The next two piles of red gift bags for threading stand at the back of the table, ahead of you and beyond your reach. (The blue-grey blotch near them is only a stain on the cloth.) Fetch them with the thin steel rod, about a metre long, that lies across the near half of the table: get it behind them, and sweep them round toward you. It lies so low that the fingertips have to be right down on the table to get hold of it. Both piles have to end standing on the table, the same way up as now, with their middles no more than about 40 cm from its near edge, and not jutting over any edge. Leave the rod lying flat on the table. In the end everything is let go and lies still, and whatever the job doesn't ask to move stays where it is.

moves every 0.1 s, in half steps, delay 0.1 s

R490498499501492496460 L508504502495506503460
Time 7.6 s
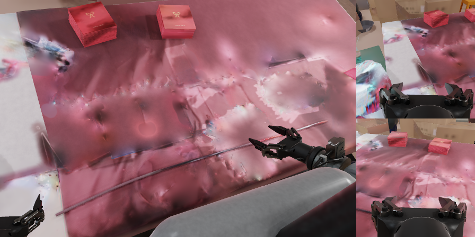C558 R597684355450557565580502560090e665617221 L443685299494560580600500507090e490641163

R477494500500482494460 L513508506490512506460
R465492499501472490461 L524514511484520506460
R458490501501466488480 L528518512481524507472e394460502
R456492501502464486491e556478584 L529516514481526509484e382452507
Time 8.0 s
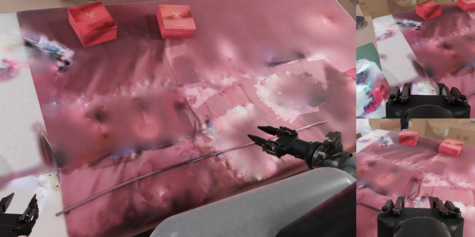C558 R591683354443560556568498573042e671615228 L446688301500567574600505495039e478637164

R456492503504464486500e555474589 L533522509479528509493
R453496498502462486500 L534520511481528507500
R453496498504462485500 L530522512481526507500
R451496499506464485500 L530526510479526509500e349390561
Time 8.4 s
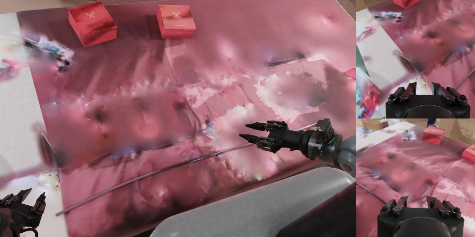C558 R582682353436565541547491588040e679612245 L453692304509577563597509475032e454626170

R451498499506464487500 L531528506479528509500e360394580
R449500497506464487500 L529528506481530509500
R451502499508464486500e521474607 L527528509481528509500
R447504496510464486500e514470609 L530532510481528507500e412436611
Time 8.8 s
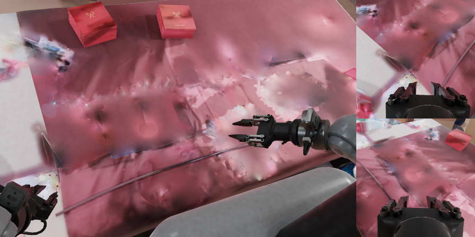C558 R572682353434570528524483596040e684609264 L460698306516586549589509455032e429608187

R446510492509462488500 L530532510481530507500
R445514489509464488500 L530534512484528506500
R447520488512466487500 L530536512484528506500
R442524484515466490500 L532540511484530504500
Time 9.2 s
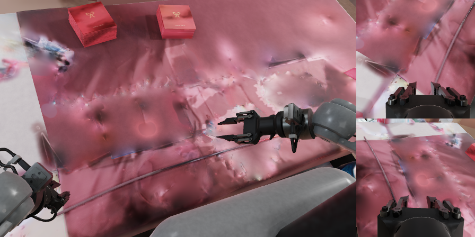C558 R562685351435574518498475597040e685604284 L467704308521592535577507437032e416598212

R443530482517466490500 L532542513486530505500
R444542477519468491500 L532546513489528503500
R443550474521470493500 L532548513492528500500e497466634
R465538476510480494500 L519532507494518500500e502470592
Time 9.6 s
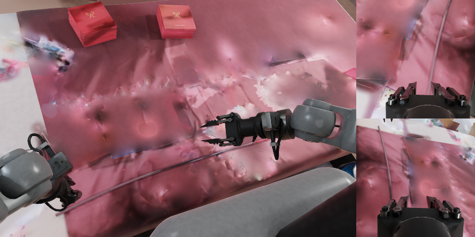C558 R551691349435574516477461589040e681599303 L476713311527594523561502421032e411591236

R472542474511484497500 L509532506496514501500
R466550480520484501500 L520540512497518495500
R472552467515486500500 L518536509499516496500
R478554467515490500500 L512532509501512496500e509498552
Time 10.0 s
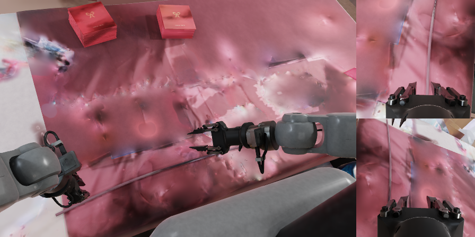C558 R545699346434572519469451581040e675598316 L479720313530594518552499415032e412589251

R478552473516492502500 L514532508502510494500e510500548
R484554469512492503500 L509530505501508496500
R486544474510494503500 L508526502501506496500
R493530479504496499500 L506516502
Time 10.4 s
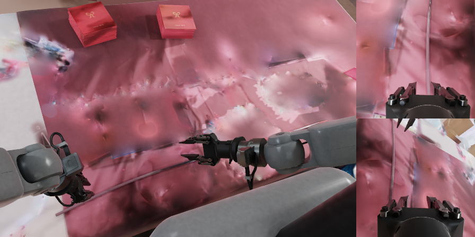C558 R541707343430568525468440574040e668600327 L482725314535592517547499412032e414590258

R494524484504496499500 L503512503501504498500
R492520492508498502500 L505510505503504497500
R495524488506498502500 L503510503
R497520487 L504508501501502496500
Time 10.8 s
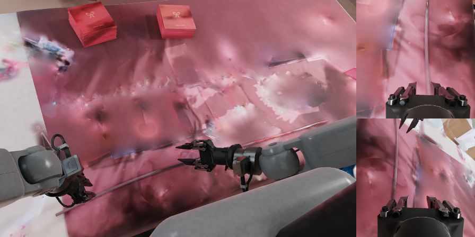C558 R539711341429566527468437571040e664602331 L483727314537591517545499411032e414591260

R498516491502498501500 L505506503
R498512493503498503500 L501506504
R498514493504500501500 L503506503502502499500
R498516493504500501500 L503506503
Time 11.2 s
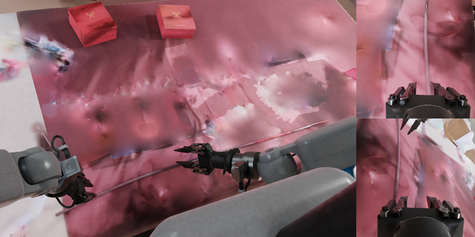C558 R539713341429564528468435569040e662604333 L483728315539591517544499410032e414592261

R496510493 L502506501
R499506496
hold
hold
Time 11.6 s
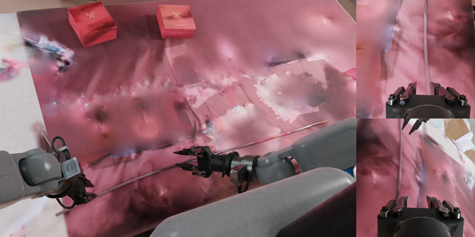C558 R539714340428564528468434568040e661606334 L484729314539591517543499410032e414593261

hold
R499504498 L502504501
R499506496 L503506497
R502508494 L502508494
R501508496 L502508494
R501510496 L502510492
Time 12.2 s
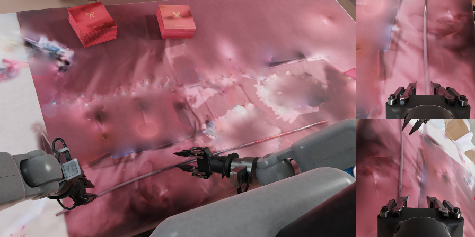C558 R539715339428563528469434568040e660607335 L484730314539590518543499410032e414594262

R502512494 L502510492
R501508496 L502508494
R501508496 L500508494
R501508496500498500500 L500510494
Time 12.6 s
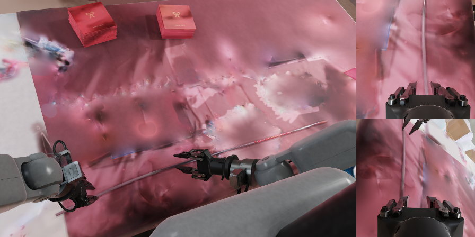C558 R539717338428563528469434568040e659608335 L484732313539590518543499410032e414595262

R502510494 L502510492498498499500
R500500500 L500500500500500500500
R500500500 L500500500
hold
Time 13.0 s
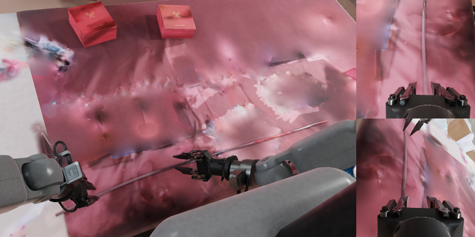C558 R539718338428564528468434568040e659608336 L485732313539590518544499410032e415595262

hold
L499500498500498500468
L499500498500498500468
L499502498498500499479
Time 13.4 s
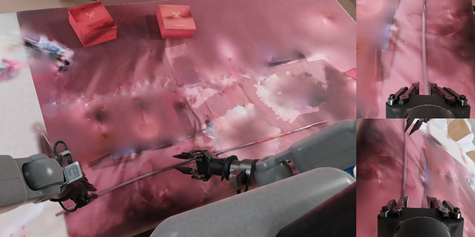C558 R539718338428563528468434568040e659608336 L485732313539590519544500410002e415595262

hold
hold
hold
hold
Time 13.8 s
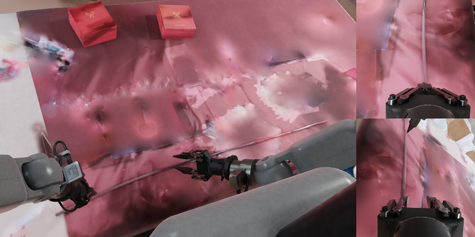C558 R539718338428563528468434568040e659608336 L485732313539590518544499410000e414594261

L501478498
L501458498
R495506503 L501446504
R491510504 L501448502
R487506503 L501464502
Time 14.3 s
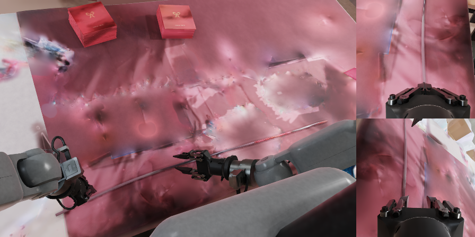C558 R539719339428564528468434568040e658609337 L485723313539590518544499410000e414591258

R482510505 L500480500
R477514508 L501488498
R478514506 L498490499
R481512503 L500490500
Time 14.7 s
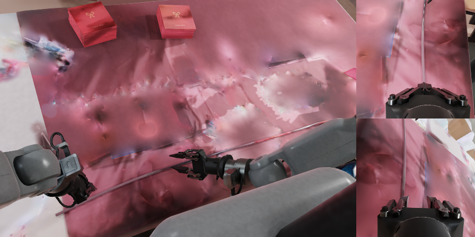C558 R535722340428564528468434568040e655611339 L485720313540590518544499410000e413589255

R484508504 L498494501
R487506503
R487506503
R487506503
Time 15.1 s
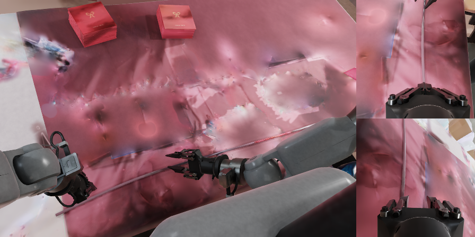C558 R534723341428564528468434568040e652613341 L485719313540590518544499410000e413588255

R487506503
R489506503
R491504502
R494500500502500501460
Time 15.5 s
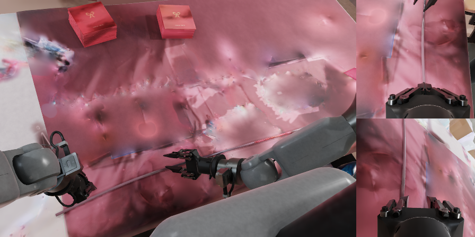C558 R532725341428564528468434568040e650614342 L485719313540590518544499410000e413588255

R496498501502500501460
R496498499500500500472
R496498499500500500492
R496498499
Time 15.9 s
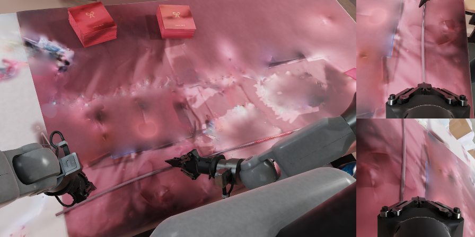C558 R532725341428564529468434568000e650614342 L485719313539590518544499410000e413588254

R496498499
hold
hold
hold
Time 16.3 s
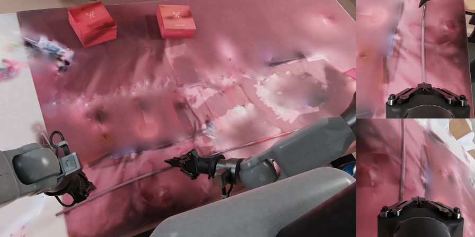C558 R532725341428564528468434568000e650614342 L485719313539590518544499410000e413588255

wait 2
R505496497500498500540 L501508498500500500530
R510494494500498500540 L499518496500500500530
R521492491500500500531 L502530492500500500524
R526492488500500500512 L502538492500500500507
R528492489 L502538494
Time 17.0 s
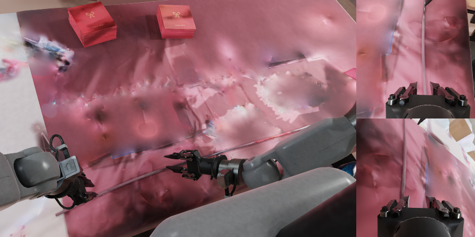C558 R534723339428563527468434567038e652613340 L484724312539590518544499410030e413590257

R525492492 L502532499
R521494493 L503524503
R516496494 L504518501
R512498495 L503514503
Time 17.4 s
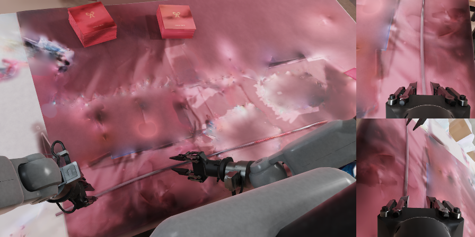C558 R537721338428563528468434567039e656611338 L484730312539590518544499410030e414593260

R511498497 L503512503
R509498496 L503510503
R507500498 L504510501
R504500499 L506510502
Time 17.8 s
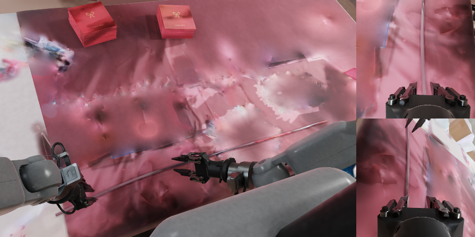C558 R539721337428563528468434567039e657610337 L484732312539590518544499410030e414595261

L506508502
L503508503
L503504503
L503500503
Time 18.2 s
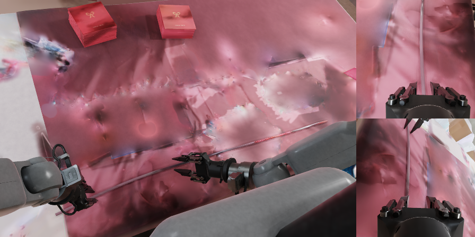C558 R539721337428563528468434567039e657610337 L484733312539590518544499410030e414596262

L503500503
L503500503
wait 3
L500500500500500500470
L500500500500500500470
L499500502500500500481
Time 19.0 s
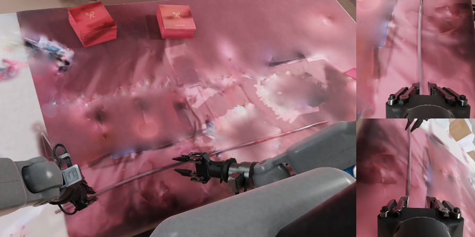C558 R539721337428563528468434567039e657610337 L485733312539590518544499410018e414596262

L500500500500500500483
L500500500500500500483
L500500500500500500483
L500478500
L500458500
R493506502 L502444501
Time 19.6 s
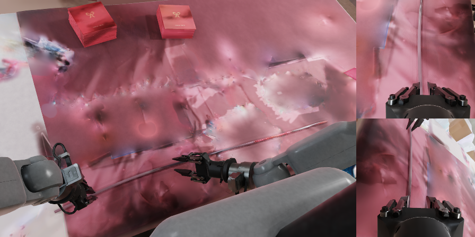C558 R539721337428563528468434567039e657610337 L484730312539590518544499410018e414594260

R489510503 L502446499
R488508505 L502462499
R483512508 L502478499
R480516511 L503486497
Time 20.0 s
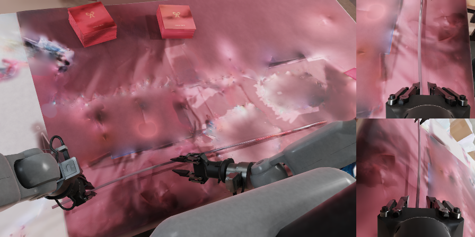C558 R537723337428564527468434568039e655612339 L484722313538590519544500410018e413590256

R480518513 L507488496
R483512510 L505490495
R486510507 L503492497
R488508505 L503496497
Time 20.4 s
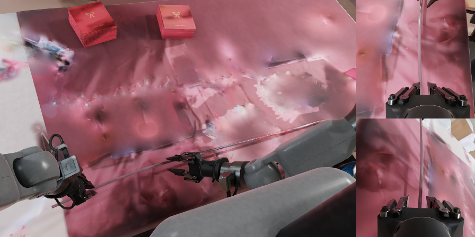C558 R534725339428563527467434568039e651614341 L484721312539590518544499410018e413589255

R490508506 L503498497
R490506508 L503498497
R490508506 L503498497
R488508505
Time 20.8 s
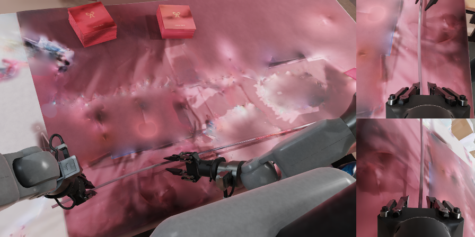C558 R532727340428564527467434567039e650615342 L485721312539590518544499410018e413589254

R491506504
R495502505500500500460
R497500503500500500460
R496494507501500502472
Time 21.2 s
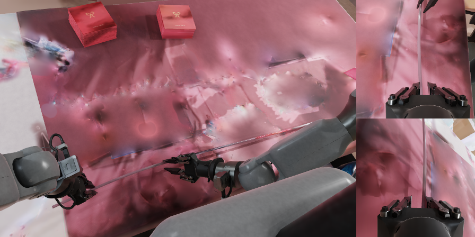C558 R532728339428564527467435568021e649616343 L485720312539590518544499410018e413589254

R494494507501500502479
R495494505502500501479
R495494505502500501480
R495494505
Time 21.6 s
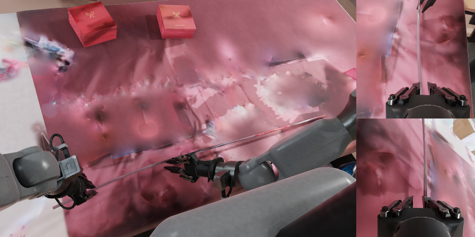C558 R532728340428564527467434568021e649616343 L485720312539590518544499410018e413589254

R497496503
R498498501
hold
hold
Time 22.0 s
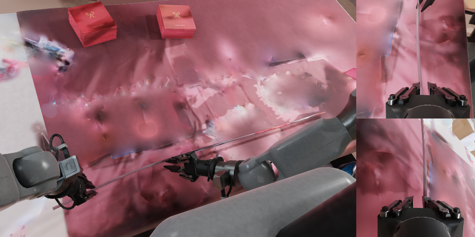C558 R532728340428564527467434568020e649616343 L485720312539590518544499410018e413589254

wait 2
L500500500500500500514
L500500500500500500507
hold
R502502499500502500493
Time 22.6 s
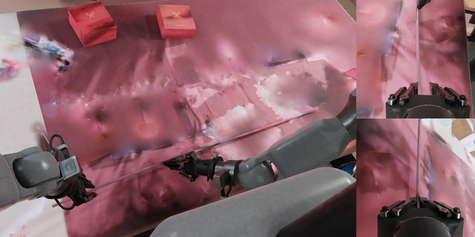C558 R531727340428563527467434567007e648616343 L485721312539590518544499410025e413589254

R502502499500502500493
R503502497498500499493
R501500498 L499502502
L499508502500498500500
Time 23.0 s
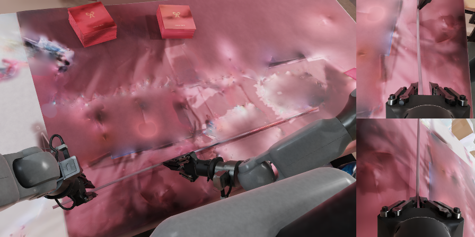C558 R531727340428563527467434567007e649616343 L485721312539590518544499410025e413589255

L499510502
L501510502
L501508504
L501504502502498501475
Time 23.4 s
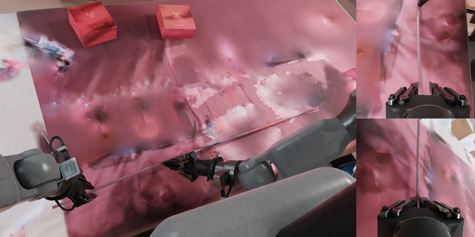C558 R531727340428563527468434568007e649616343 L484723312539590518545498411025e413590255

L501500504502498501475
L504498501501500498485
L504498501501500498485
L504498501500500500485
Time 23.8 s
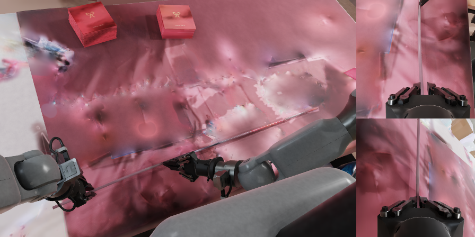C558 R531727340428563527468434568007e649616343 L484723312539590519545499411015e413590255

L502498501
L502500501
L502500501
hold
R499486502503500495493 L502492501
R499470502505500491493 L502486501501500498490
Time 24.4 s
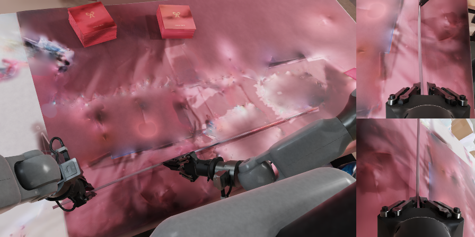C558 R532727340429565528466434567008e649615343 L485723312539590519545499411015e413590254

R486446513508494486493 L497480497502492499490
R473434522513488483493 L491478494502482499490
R472448519510490492493 L491486494500486500490
R462458527510486494493 L490492491500482500490
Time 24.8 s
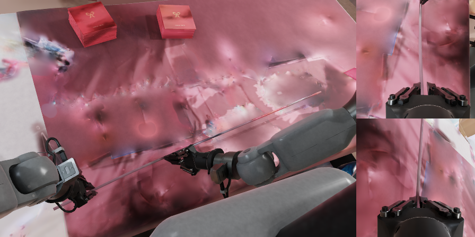C558 R530719344435570529456435562008e647608345 L485718312539589523552499415015e412590248

R451460534511478489493 L491492489500472500490
R440456546518474488493 L495492488500466500490
R439458550519474491492 L501492488500466500490
R440468544517474492492e437450535 L508492488500468500490
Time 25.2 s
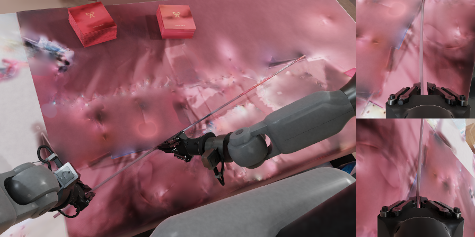C558 R522714350438575525441435549008e640600350 L483717310533589531570499429015e411592240

R439472542517474492492e433450532 L510494492500468500490
R442476538517474492492 L514494493501468498490
R444476532516474494493 L516494494502468499490
R445480529516474496492 L521494498502468501490e501508527
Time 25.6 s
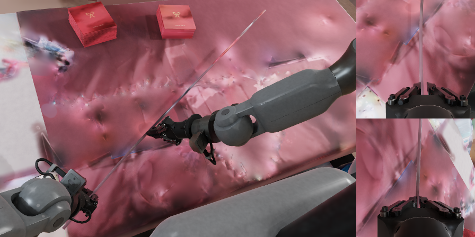C558 R513710359439576522431435531008e629593355 L485716309524589539586499448015e411595239

R445484527516474496493 L523494500500468500490e501508542
R446492523513474497493 L524496502500470500490
R447496521513474497493 L526498505500470500490
R449498519513474497493 L528498510498470499490
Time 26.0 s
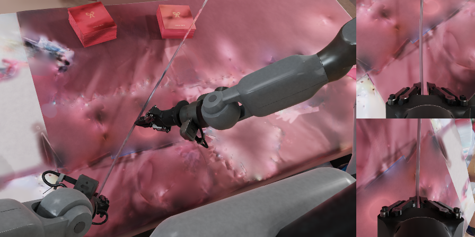C558 R503708365437576519425435513008e620588358 L489716309514589543596499471015e412599247

R450496517513474499493 L528498512496470501490
R450496516512476501493 L529498516496470501490e521518593
R451498514512476501493 L528498518496470501490e527514599
R452498510512476501493 L525498521493470502490
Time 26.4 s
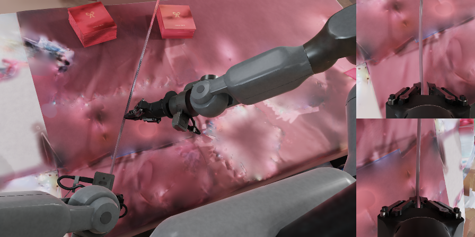C558 R494708369435575514424435495008e611587359 L494716311503592540600499495015e415604262

R452498510512476501493 L525498523492470500490
R452498508512476503493 L526498528492470500490
R453498506513478506493 L523500531494468500490e542496584
R456500503511478505493 L524500533494468498490e544486582
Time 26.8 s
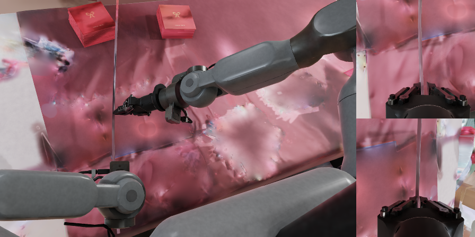C558 R486708371432572510428435477008e604587360 L500716314496594532598498519015e421607277

R456498501509478505493 L514498533494474500490
R469498500507486504493 L507498527498482501490
R476500496506490502493 L506500524500484500490e525482538
R477504492504488501493 L507500521498484499490e526474542
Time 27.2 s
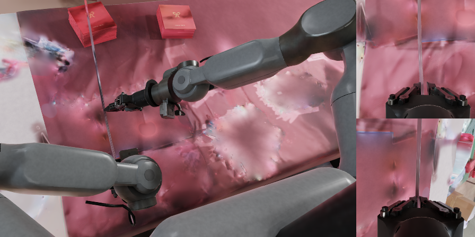C558 R480708372430571506432435466008e599588360 L504716316492596527594498534015e428606288

R474500495503488503493 L500498525499486502490
R479500494503490503493 L500500523499488502490
R484502491501492502493 L501500519500490500490e514488518
R486504490501492502493 L500500516500492500490e512484518
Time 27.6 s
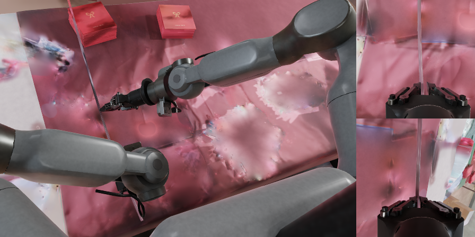C558 R477708372429570503435435460008e596588361 L505716319491597524591498542015e431604293

R486502492501494502493 L495500517499492502490
R486504492499494502493 L499500518500492500490
R486504492500492500493 L499500518500492500490
R490502491 L496500514
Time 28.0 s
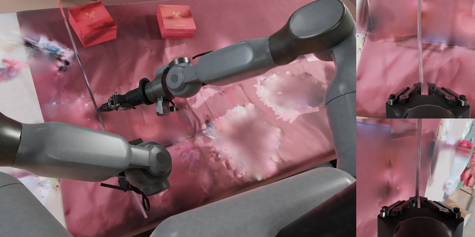C558 R475709372428569500437435457008e595590361 L506716320490597522589499546015e433603295

R492500490e506512502 L495500511
R496500491e508512502 L494500509
R496500493 L493498511
R498500493 L495498511
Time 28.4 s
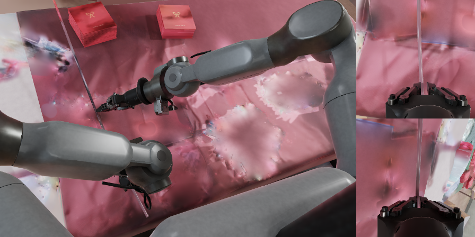C558 R475709372428569500438435456008e594591361 L506716320490597522588499547015e433604295

R498500491 L495498511
R498500491 L495500509
R498500491 L495500509
R498516491496500499493 L496508507500498500490
R499534489492500498493 L496516507498498499490
R497554487487498494493 L495526503496500499490
R497566487486498492493 L497530503495500497490
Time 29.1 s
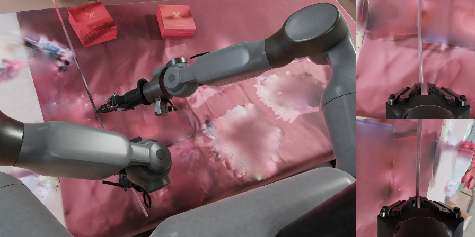C558 R475714372429571498436435459008e593595361 L506719320491598520588499547015e433605295

R495566486485498494493 L495532505495500497490
R495564486485498494493e483560495 L495530505495498497490
R495552486489500495493e491554495 L493524504496498499514
R495542488491500495493 L490520506498500499509
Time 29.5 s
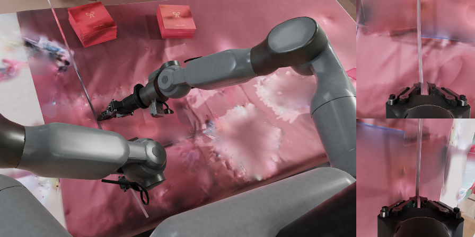C558 R475726372433574492433435465007e589603360 L506724320493598516588498547016e433608294

R496524491492502498493 L487516503500504500506
R493508511498506499493 L486516490496506499500
R497502512498510499493 L478516488498510501500
R498502514498512499493e518514501 L472518490499514502500
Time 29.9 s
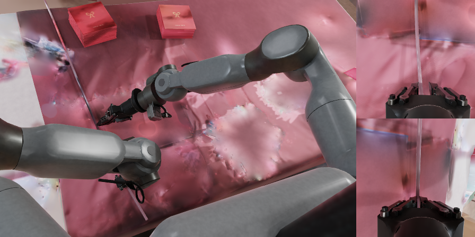C558 R475730371434574490431435469007e589607360 L503727322494598517590498543023e432607293

R503500513498516499493e525516500 L466512487499516502500
R506500516496518499493 L459506489499518502500e487466488
R510500517494520498493 L455504490501522502500e483456485
R513502520494522498493 L445504489503526503500
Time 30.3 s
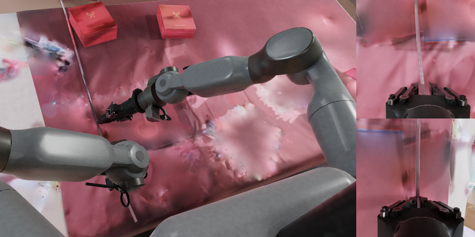C558 R474729373433574496428434479008e592609360 L497728322497598520595497530023e429603289

R523506523494524498493 L437506487503526503500
R527508524494524498493 L434506490505524505500
R527506524495524497493 L441504496505524505500
R521506520495522497493 L447502498505524503500
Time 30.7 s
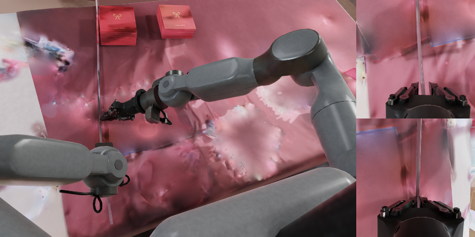C558 R478730377434575504425434493007e596610360 L487728323500597526599498510023e424596283

R518504519496522499493 L448502502505524503500
R520504518494524500493e528514497 L447504504507524504500
R524504519494524498493 L448504509507524504500
R524504519494524498493 L445506510507524506500
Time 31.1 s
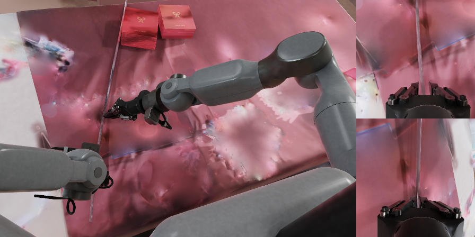C558 R480729380435575512425434507007e599611360 L480728326505595532599498490023e421591278

R526504519494524500493 L444506516506524508500
R528506518494522500493 L443506518506522508500
R528506518494522498493 L446504523506522508500
R528506518494524498493 L448504525506522508500
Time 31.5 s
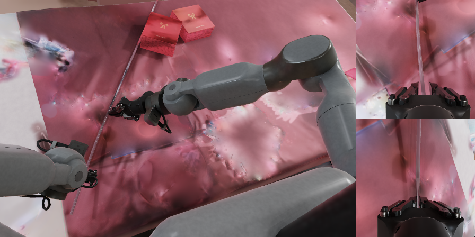C558 R483729383437575519428434521007e603613359 L472728331509593537596502471023e420588275

R529506516494524500493 L450504530506524508500
R529506514494522500493 L450506530506524508500
R529506514494522500493 L453504535506524508500e502492501
R529506514493524502493 L455504537504524507500e503494505
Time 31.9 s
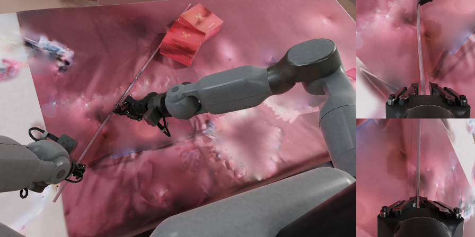C558 R487729387439575526433434534007e607615359 L467728337514591540588507453024e421585276

R531506515493524502493 L454504541504524509500
R534508513494524500493 L457504544503524511500
R534508511496522501493 L458502549503522511500
R534508511495522503493 L460502549504522509500
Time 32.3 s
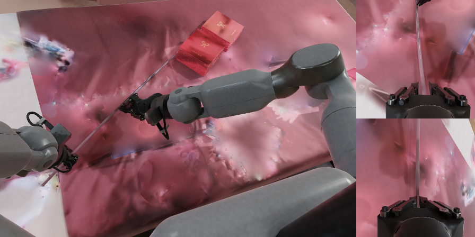C558 R492729390442574534441433546008e610617358 L462728346518590539577512437024e423584280

R537508510493524502493 L463502554506524510500
R537510508493524502493 L464502557506524510500
R536510506493522502493 L468504558504524509500e514510525
R536510506493522502493 L472504559504524507500e514514525
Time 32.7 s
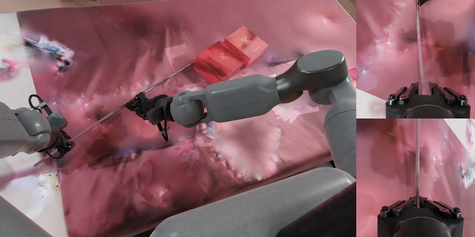C558 R497729394446573541452433557008e614620356 L460728356522590538562517423024e427584286

R540510507493524502493 L478502567507522506500
R540510507493524502493 L480500567506524508500
R538512504493522504493e516506494 L484500568505524505500
R535512501495520503493e511502497 L485500564503520505500
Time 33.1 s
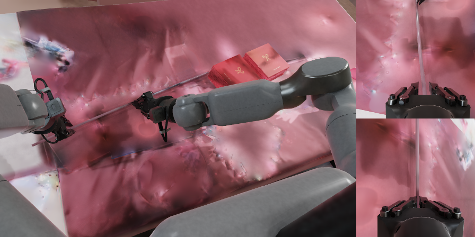C558 R503728398451573548465433566008e618623355 L459728368528589535546520413024e431586292

R528512495496512499493 L484500550503512505500
R523512492496510501493 L487498540503510503500
R522512494496510501493 L493498535503510503500
R522514494494510500493e501494502 L493498533503508503500
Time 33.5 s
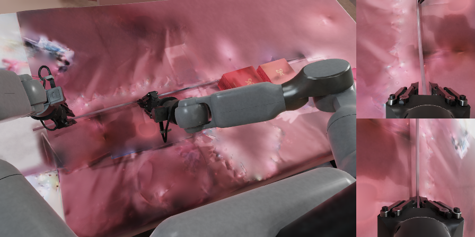C558 R507728399454572552472432568008e619623354 L460728375530589533536522409024e435589297

R519514493494508500493e495488505 L492498529501506502500
R515514492 L491498525501506502500
R511514489 L488498520e500510500
R512514487497502497493 L489498518e497508497
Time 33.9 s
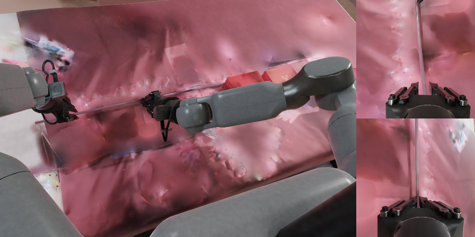C558 R509728400455572553475433570008e619622355 L460728379532589532531522407024e437591300

R511514489496504499493e490488506 L491498516502500501500
R512514487496504499493e488484507 L491498516
R511514489 L491498516501502502500
R511512489497502497493 L491496518501502502500
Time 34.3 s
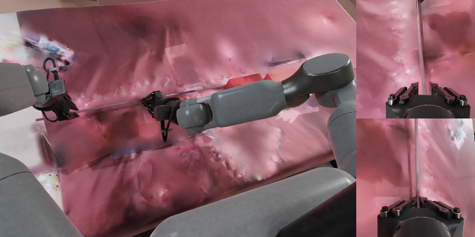C558 R510728401456571555478433570008e618620356 L461728380533589531529522407024e437593300

R510514486 L490498516
R508514486e490488506 L489498511
R506514485e490488506 L490498508
R506514485 L490498508
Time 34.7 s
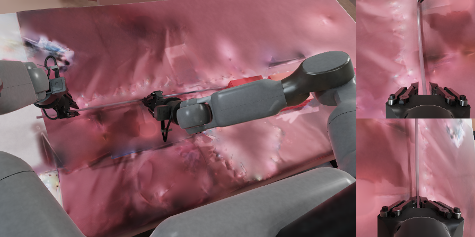C558 R511728401457571555479433571008e617619356 L461728381533589531528522407024e438593301

R506514485 L490498508
R506514485 L490498508
R506514485 L490498506
R506514485 L490496506501498502495
R506514485 L490496506
R506514485 L490496508
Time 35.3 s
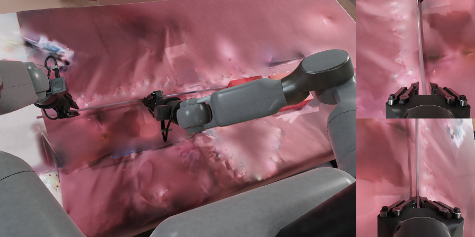C558 R511728401457571555479433571008e616618356 L461728381533589530528522406021e438593301

R506514485 L490496508
R506514485 L488496507
R502516494497496497493 L488498505504496501500
R499518502497494497493 L489498501504492501500
R498518508497494497493 L491500495502492501500
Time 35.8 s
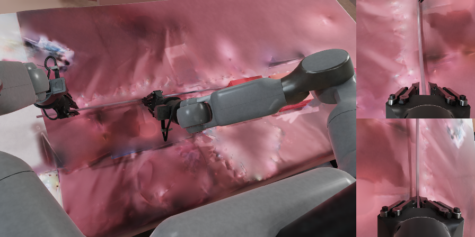C558 R511729401456572554477433571007e615617357 L460728382532589533530523407020e438593300

R496514514499494498493e477478510 L496500493500492500500
R494506513e475474510 L498500493498494499513
R494500513501496498493 L500502494498496499513
R495494511502496501518 L499492496500498500509
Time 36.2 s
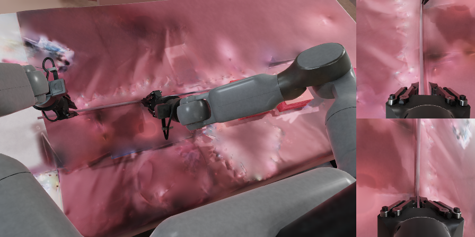C558 R510732403455574551474435571007e612614358 L460728381531589534533523409030e437591299

R498492508502498501518 L498480493
R505494497500500500515e493484504 L495466495
R509498488e493482504 L494458492
R510494478 L496450491
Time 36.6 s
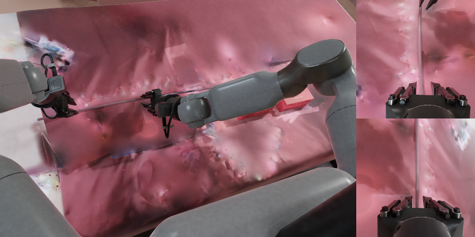C558 R510731402455573551474434571024e612612359 L460721381531589534533524409032e435587297

R512490470497500497500 L494448490
R517480467486500492500 L496450491
R519470468476500489500e500428508 L497454489
R513442481472500488500e494402507 L497462489e485476477
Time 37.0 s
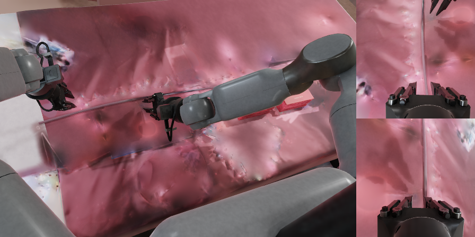C558 R513728395458580543472443577024e613605359 L459710381531589535533524409032e433580294

R508426488471498486500 L496470491e487484478
R499440502484500491500 L500482494
R498448508488500492500 L501488496
R503456495482500491500e478432496 L500492494
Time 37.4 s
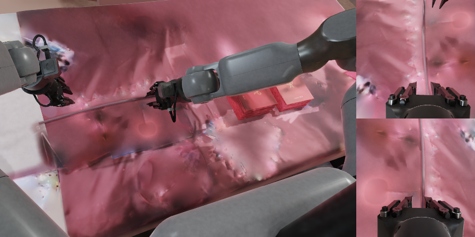C558 R515717391465589528467460585024e612589359 L459706380531589534533524409032e432576291

R498446508485500494500e474428495 L499492496
R502456509489498493500 L499494496
R502476507495500495500 L499498496
R503484505495500497500 L497500495
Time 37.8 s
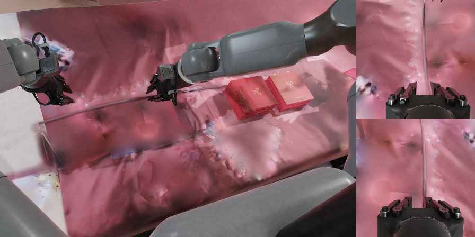C558 R514709392468592521466468588024e608579359 L459704380531589534533524409032e432575290

R503486497491500495500e477464494 L500500494
R503482505493502496500e473460493 L500500494
R502484507495500495500 L499500496
R503488503495500497500 L497502495
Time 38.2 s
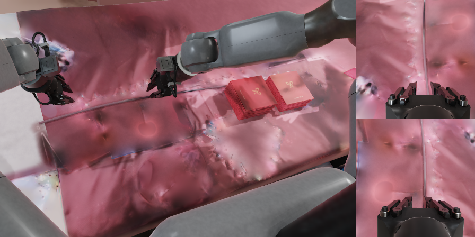C558 R515706392470594516465474590024e605574358 L459703380531589534533524409032e432575290

R502490501495500497500 L497502495
R502490501495500497500e481478495 L497500495
R501490502495500497500e477474494 L497500495
R503492503 L499502496
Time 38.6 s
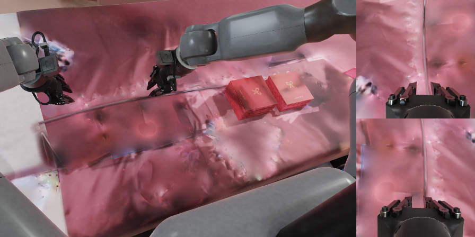C558 R514703392471595512465478591024e603571357 L459703380531589534533524409032e432575290

R503498503 L499502498
R504502499
R505504497
R502502499
R502502499
hold
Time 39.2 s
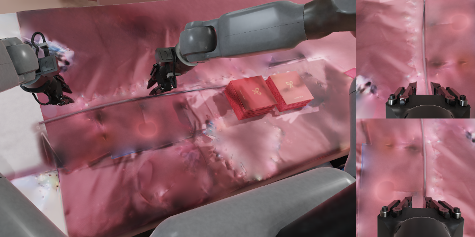C558 R515703392472595512465478591024e602570357 L459703379531589534534523409032e432575290

hold
hold
hold
hold
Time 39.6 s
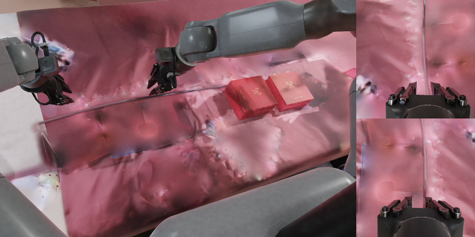C558 R515703392472595512465478591024e602570357 L458703379531589534534523409032e432575290

hold
hold
hold
hold
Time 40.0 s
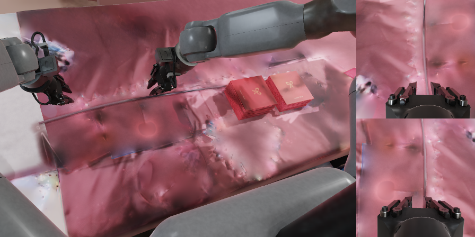C558 R515703392472595512465479591024e602570357 L458703379531589534534523409032e432575290

hold
hold
hold
hold
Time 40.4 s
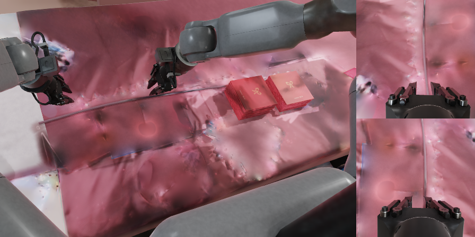C558 R515703392472595512465479591024e602570357 L458703379531589534534523409032e432575290

done
